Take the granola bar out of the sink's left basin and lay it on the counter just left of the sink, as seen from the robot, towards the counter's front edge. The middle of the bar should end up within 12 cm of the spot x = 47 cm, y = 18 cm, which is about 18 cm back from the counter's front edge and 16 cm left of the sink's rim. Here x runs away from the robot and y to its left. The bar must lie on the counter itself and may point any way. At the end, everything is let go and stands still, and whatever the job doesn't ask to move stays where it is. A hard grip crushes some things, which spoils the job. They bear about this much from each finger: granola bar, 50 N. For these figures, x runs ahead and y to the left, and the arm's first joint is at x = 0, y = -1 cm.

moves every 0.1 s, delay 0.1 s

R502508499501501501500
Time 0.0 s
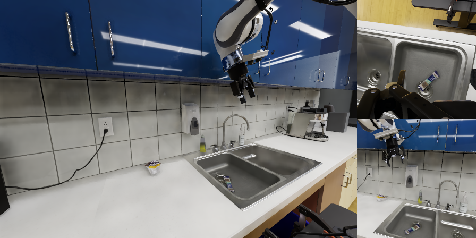C507 R582498384538592494421529446087e601424277

R504515498501503503500
R507535499503506506500
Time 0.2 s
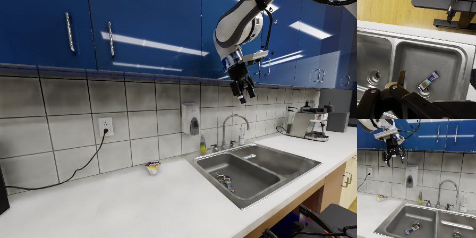C507 R582500383538593494421529446087e602424277

R511551500505510509500
R513568505506513512500
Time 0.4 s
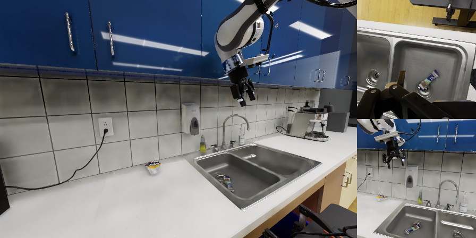C507 R583506385535594495419527449087e602424277

R513578508507516514500
R510582514506517515500
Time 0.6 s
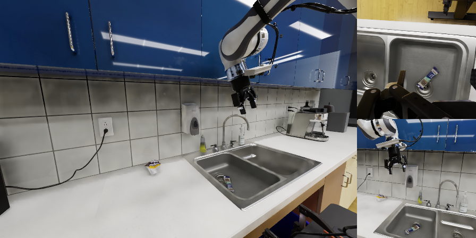C507 R585517386528596496414524455087e602424278

R507583520506518516500
R504582527505518516500
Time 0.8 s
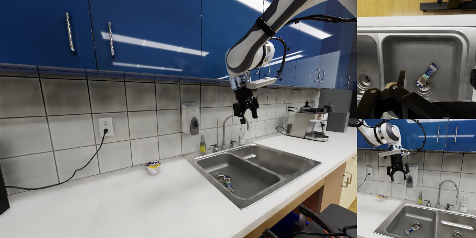C507 R586527388522597497410519461087e602424280

R502581533504518515500
R501580538503518514500
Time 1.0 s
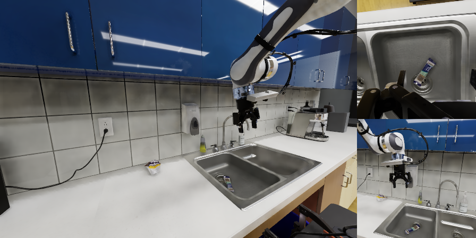C507 R587542393511599499405511471087e601424288

R500579542502519513500
R500579545501518509500
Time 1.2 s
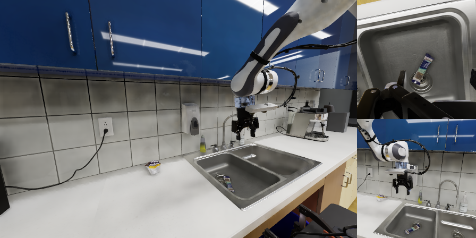C507 R586551396506600500403505478087e600425295

R500579548500517504500
R499578553500516501500
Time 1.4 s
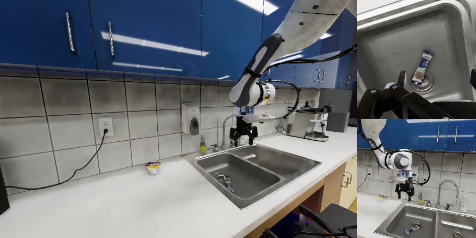C507 R586562401501600500401501487087e597428306

R497579556500517500500
R495579557499518500500
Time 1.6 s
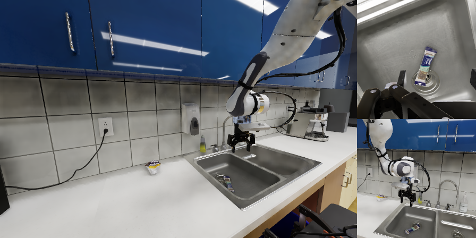C507 R586574408500600501400500494087e594433317

R494580558499518501500
R493579556500517501500
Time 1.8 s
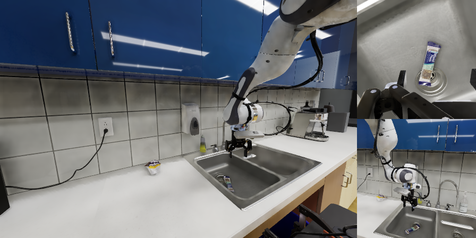C507 R586585414501600500400501503087e591440328

R493578555500517501500
R494570548500514501500
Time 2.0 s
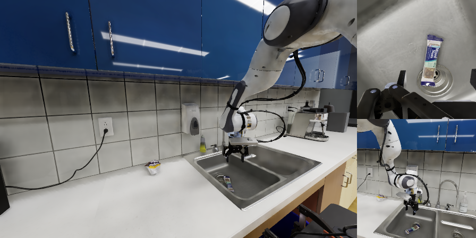C507 R585596421501600500401501511087e588449338

R494562541500511501500
R496547532501508501500
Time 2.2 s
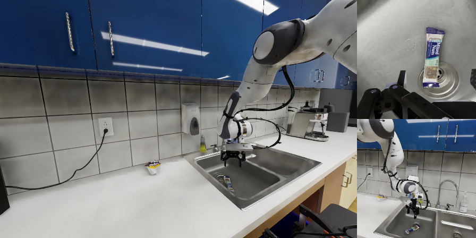C507 R584609427501600499402501518087e586460347

R497535524501505501500
R498519516501504502500
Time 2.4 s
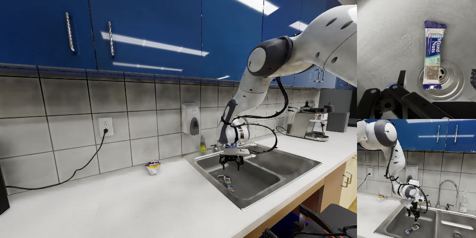C507 R584614430502600499402502520087e586464350

R498509512501503502500
R498502509501503502500
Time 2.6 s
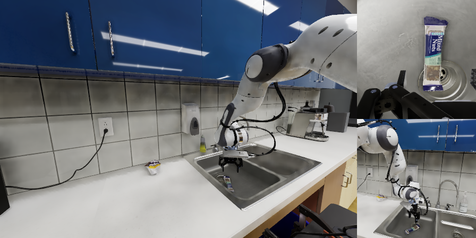C507 R584617431502600499402502520087e585468352

R498499507500502502500
R498499506
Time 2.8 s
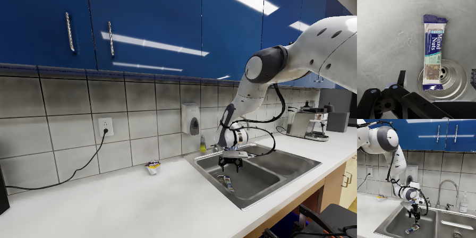C507 R584617432502600500402502520087e585468352

R499500504
R500501503
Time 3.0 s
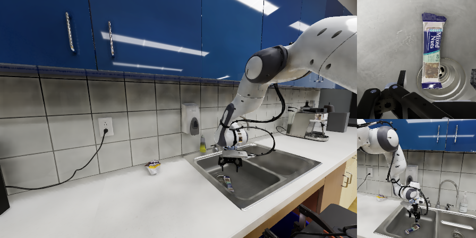C507 R584617433501600500402501521087e586468352

hold
hold
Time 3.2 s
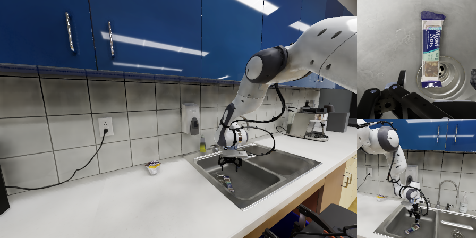C507 R584617434500600500402500522087e586469352

hold
hold
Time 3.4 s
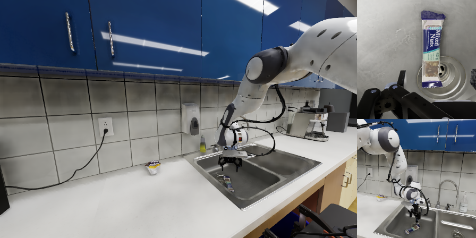C507 R584617434500600500403500522087e586469353

hold
hold
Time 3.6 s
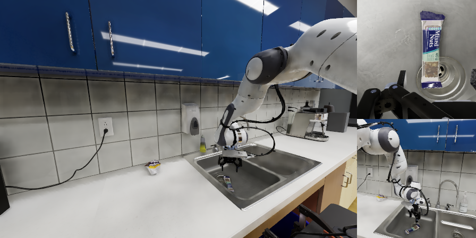C507 R583618433500600500402500522087e586469353

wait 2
R499506499
R499512499
R498527498
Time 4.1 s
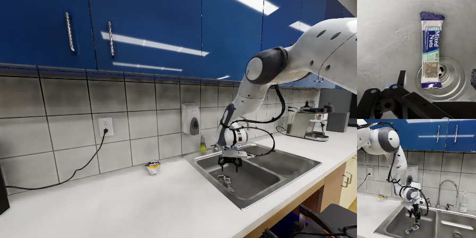C507 R583618433500600499402500522087e586470353

R498539499
R498540502
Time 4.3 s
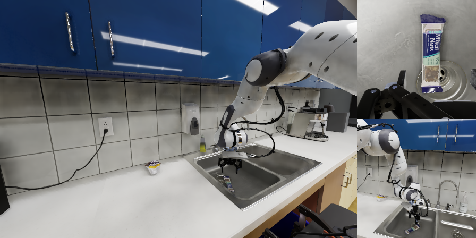C507 R583621432500600498402500522087e586471354

R499544504
R499545506
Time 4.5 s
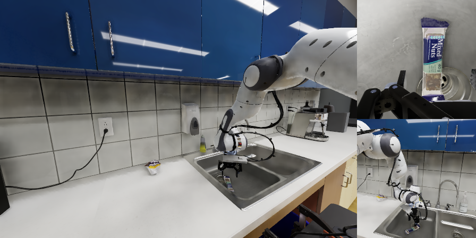C507 R583629431500600497402501522087e586477356

R500537508503500500500
R500530508503500500500
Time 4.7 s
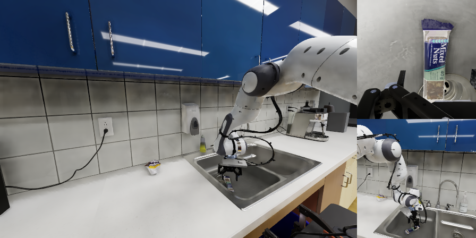C507 R583635431500600497402501522087e585481357

R500518509503500500482
R499509508503500500482
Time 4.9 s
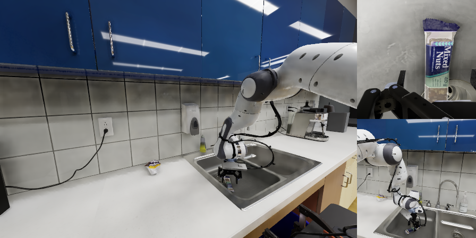C507 R583639431500600497402501522085e585485358

R499503508503500500467
R499500506503500500478
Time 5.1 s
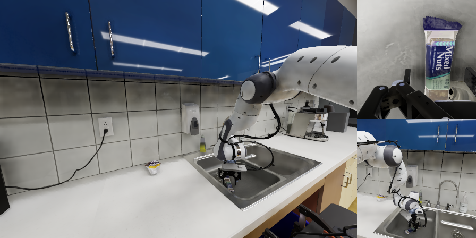C507 R583639431500600497402501522071e585486359

R500500505503500500460
R500501504502500500460
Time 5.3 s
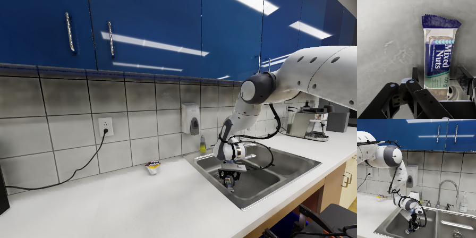C507 R582639432500600498402501522054e585486359

R500501502502500500460
R500501501501500500460
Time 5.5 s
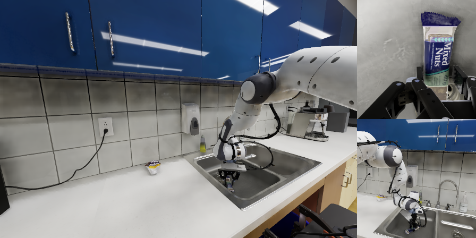C507 R582639433500600499402501521035e585486359

R501500500501500500464
R501500499500500500474
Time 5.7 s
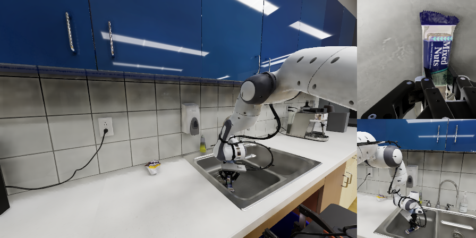C507 R582639433500600500402500521023e585486359

R501493498500500500476
R500485498500500500476
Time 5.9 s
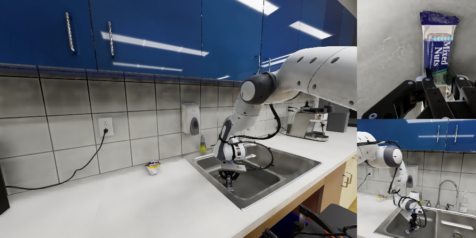C507 R582639433500600500402500522023e585486359

R500466497500500500476
R499447496
R497435492
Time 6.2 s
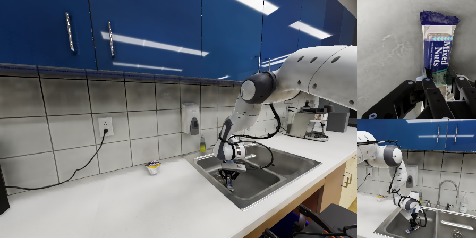C507 R582636435500600502402500522023e586483358

R496430487
R497441482497500499490
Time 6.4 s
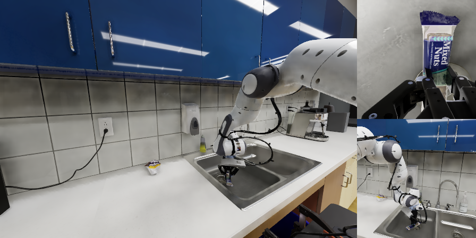C507 R581627436499600503402498522023e586477356

R497454480496500499490
R500470480496500498490
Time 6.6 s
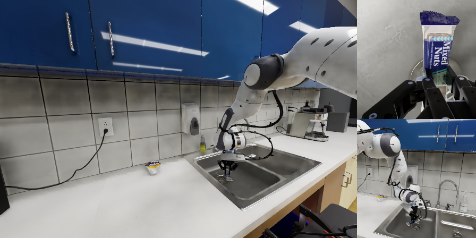C507 R580620435498600503403498522023e586472354

R502482483497499498490
R503489485497499498490
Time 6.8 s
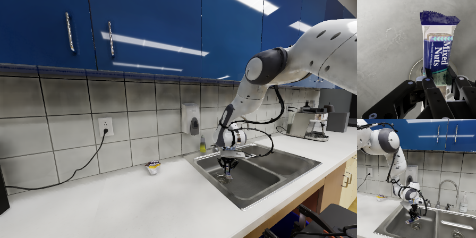C507 R580617434498600502403497522023e586469353

R503492488497499497490
R503491490498499498490
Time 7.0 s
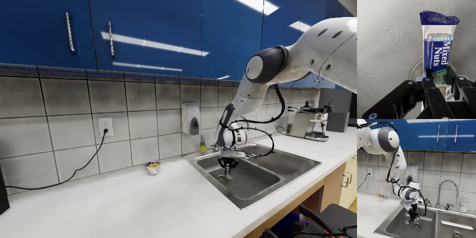C507 R580618433498600502403498522023e586469352

R502491491498499498490
R502491492
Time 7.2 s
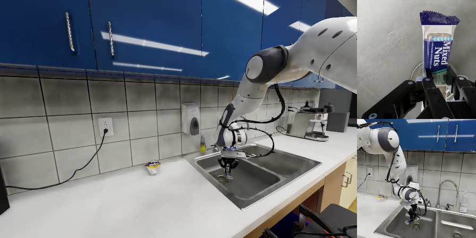C507 R580618433498600501403498522023e586468352

R502492494
R502495497
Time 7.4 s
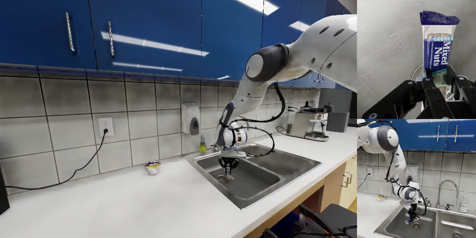C507 R580616431499600500402499522023e585467351

R501498499
hold
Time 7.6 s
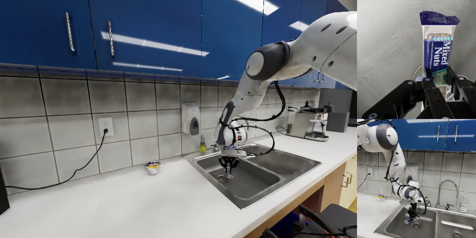C507 R581615431500600500402500522023e585466351

R501502501
R500502501
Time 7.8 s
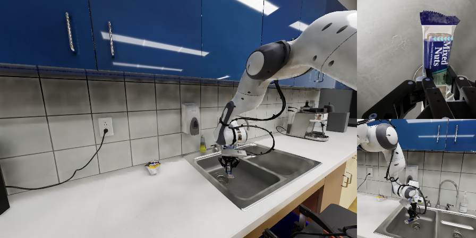C507 R581615431500600500402500522023e585466351

R500502501
R500502502
R500502502
R500502502
R500502502
R500502502
R498494501
R497486500
R487469492
R477453483
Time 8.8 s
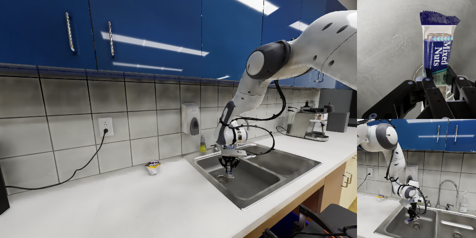C507 R580613431500600500402500522023e585465350

R462444466
R451441451
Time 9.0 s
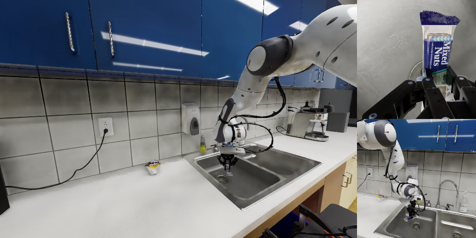C507 R575607430500600500402500522023e583460346

R444449439
R442457432
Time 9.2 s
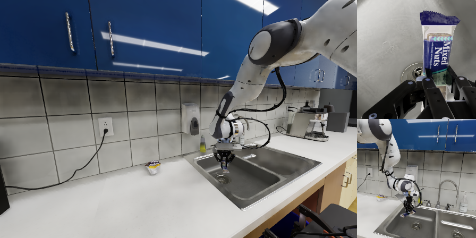C507 R566600423499600500402499522023e581454340

R442468429
R443476430
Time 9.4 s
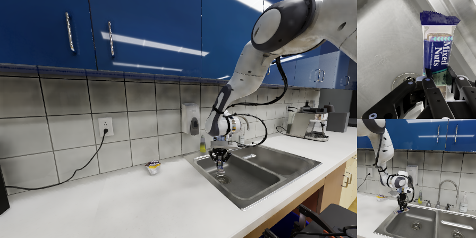C507 R558596416499600500402500521023e578449335

R443484432
R443489435
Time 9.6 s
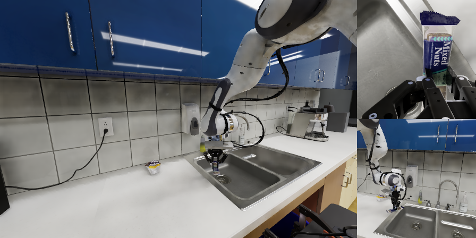C507 R546593403500600498402501521023e574445328

R442496437
R441500438
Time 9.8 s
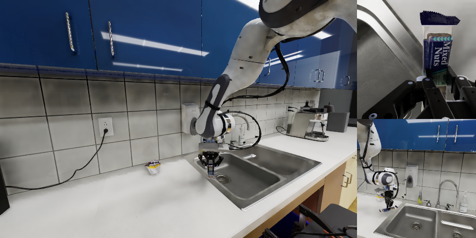C507 R539592396501600498402501521023e572443325

R442508441
R443514443
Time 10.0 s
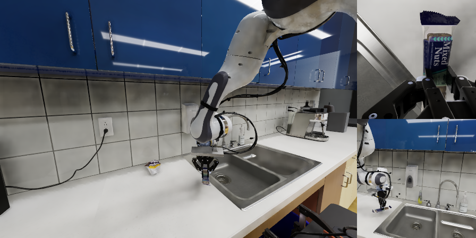C507 R529593386501600498402501521023e569442321

R452521453
R460528463
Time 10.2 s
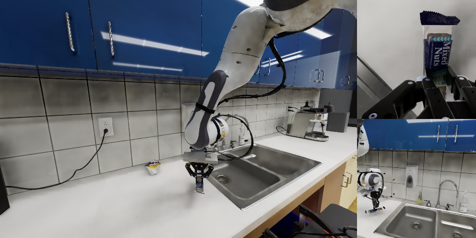C507 R520595377501600498402501521023e565442318

R474531478
R484531489
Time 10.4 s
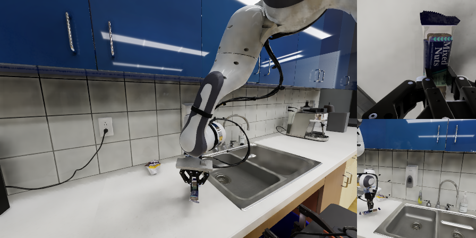C507 R514598370501600499402501521023e561444317

R490526498
R492521503
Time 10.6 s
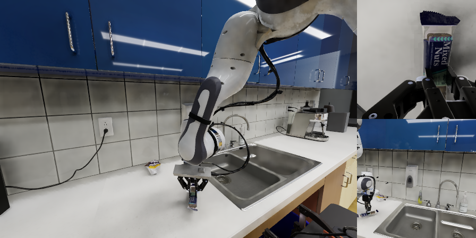C507 R513604367501600499402501521023e558447318

R492514505
R492508505
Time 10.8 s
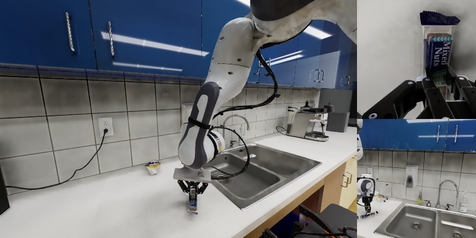C507 R513606368501600499402502521023e557448319

R492504504501501501540
R493503503501501501540
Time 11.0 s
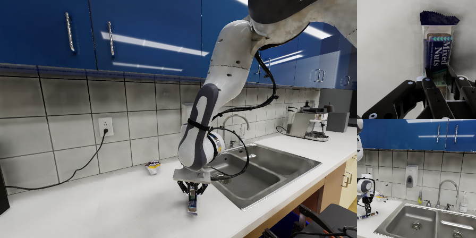C507 R512606368501600499402501521023e556449319

R494496502501500501540
R495489502501500501540
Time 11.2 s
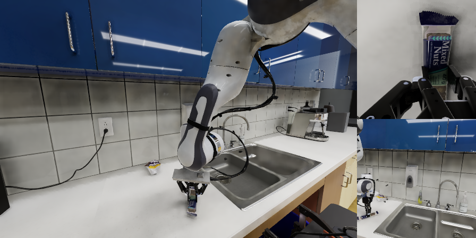C507 R511606368501600500402501522041e556449319

R497470501500500501540
R499452500500500501536
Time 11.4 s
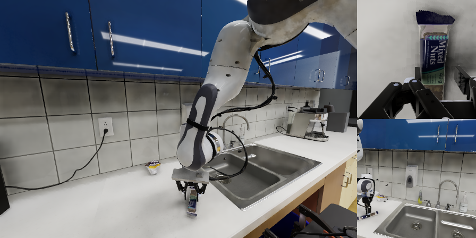C507 R510605369500600500402500522060e557448319

R501437498500500500527
R504429496500500500517
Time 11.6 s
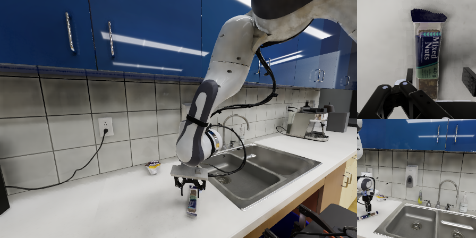C507 R509599370499600501402499522079e559445316

R507439493499500499508
R510453491
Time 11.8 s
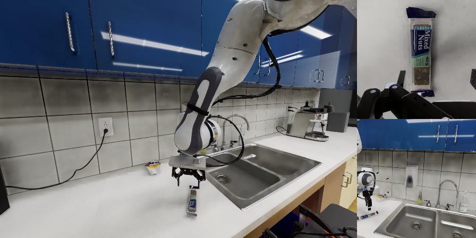C507 R508589371499600501402499522087e563441313

R512472491
R511485491
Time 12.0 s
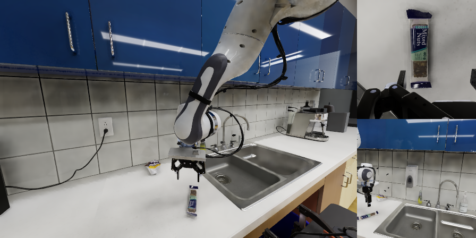C507 R508585371499600500402499522087e566438311

R510493492
R509496493
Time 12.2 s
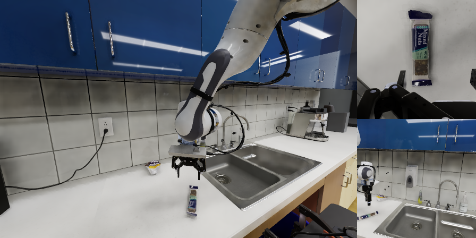C507 R509583370499600500402499522087e567437310

R508496494
R507495495
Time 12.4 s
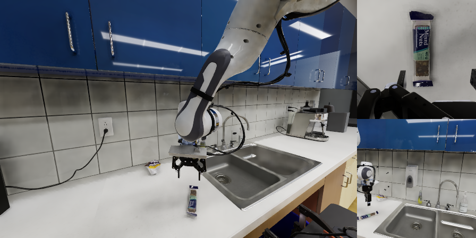C507 R509583370499600500402499522087e567437309

R506494495
R504494496
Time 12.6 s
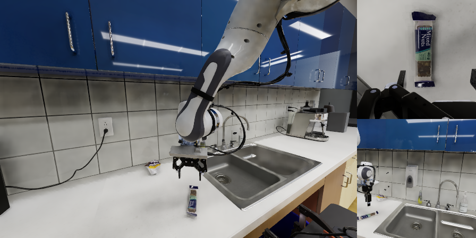C507 R510583369500600500402500522087e568436309

R502496497
R501498499
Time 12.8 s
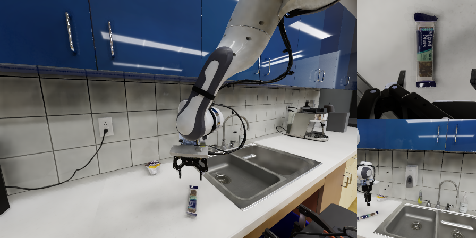C507 R510582369500600500402500522087e568436308

hold
hold
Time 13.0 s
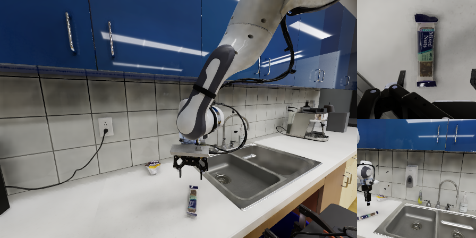C507 R511582368500600500402500522087e569436308

R500502501
R499502501
R499502501
R499502501
R499502501
R499502501
R499502501
R499502501
R499502501
R499501501
hold
R499501501
R499500502
R499500502
R498500502
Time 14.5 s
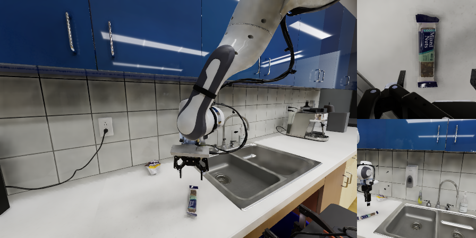C507 R511582368500600499402501522087e569436308

R499500502
hold
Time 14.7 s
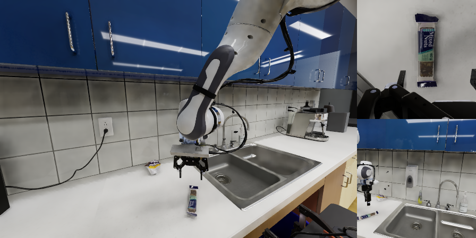C507 R511582368500600500402500522087e568436308

done
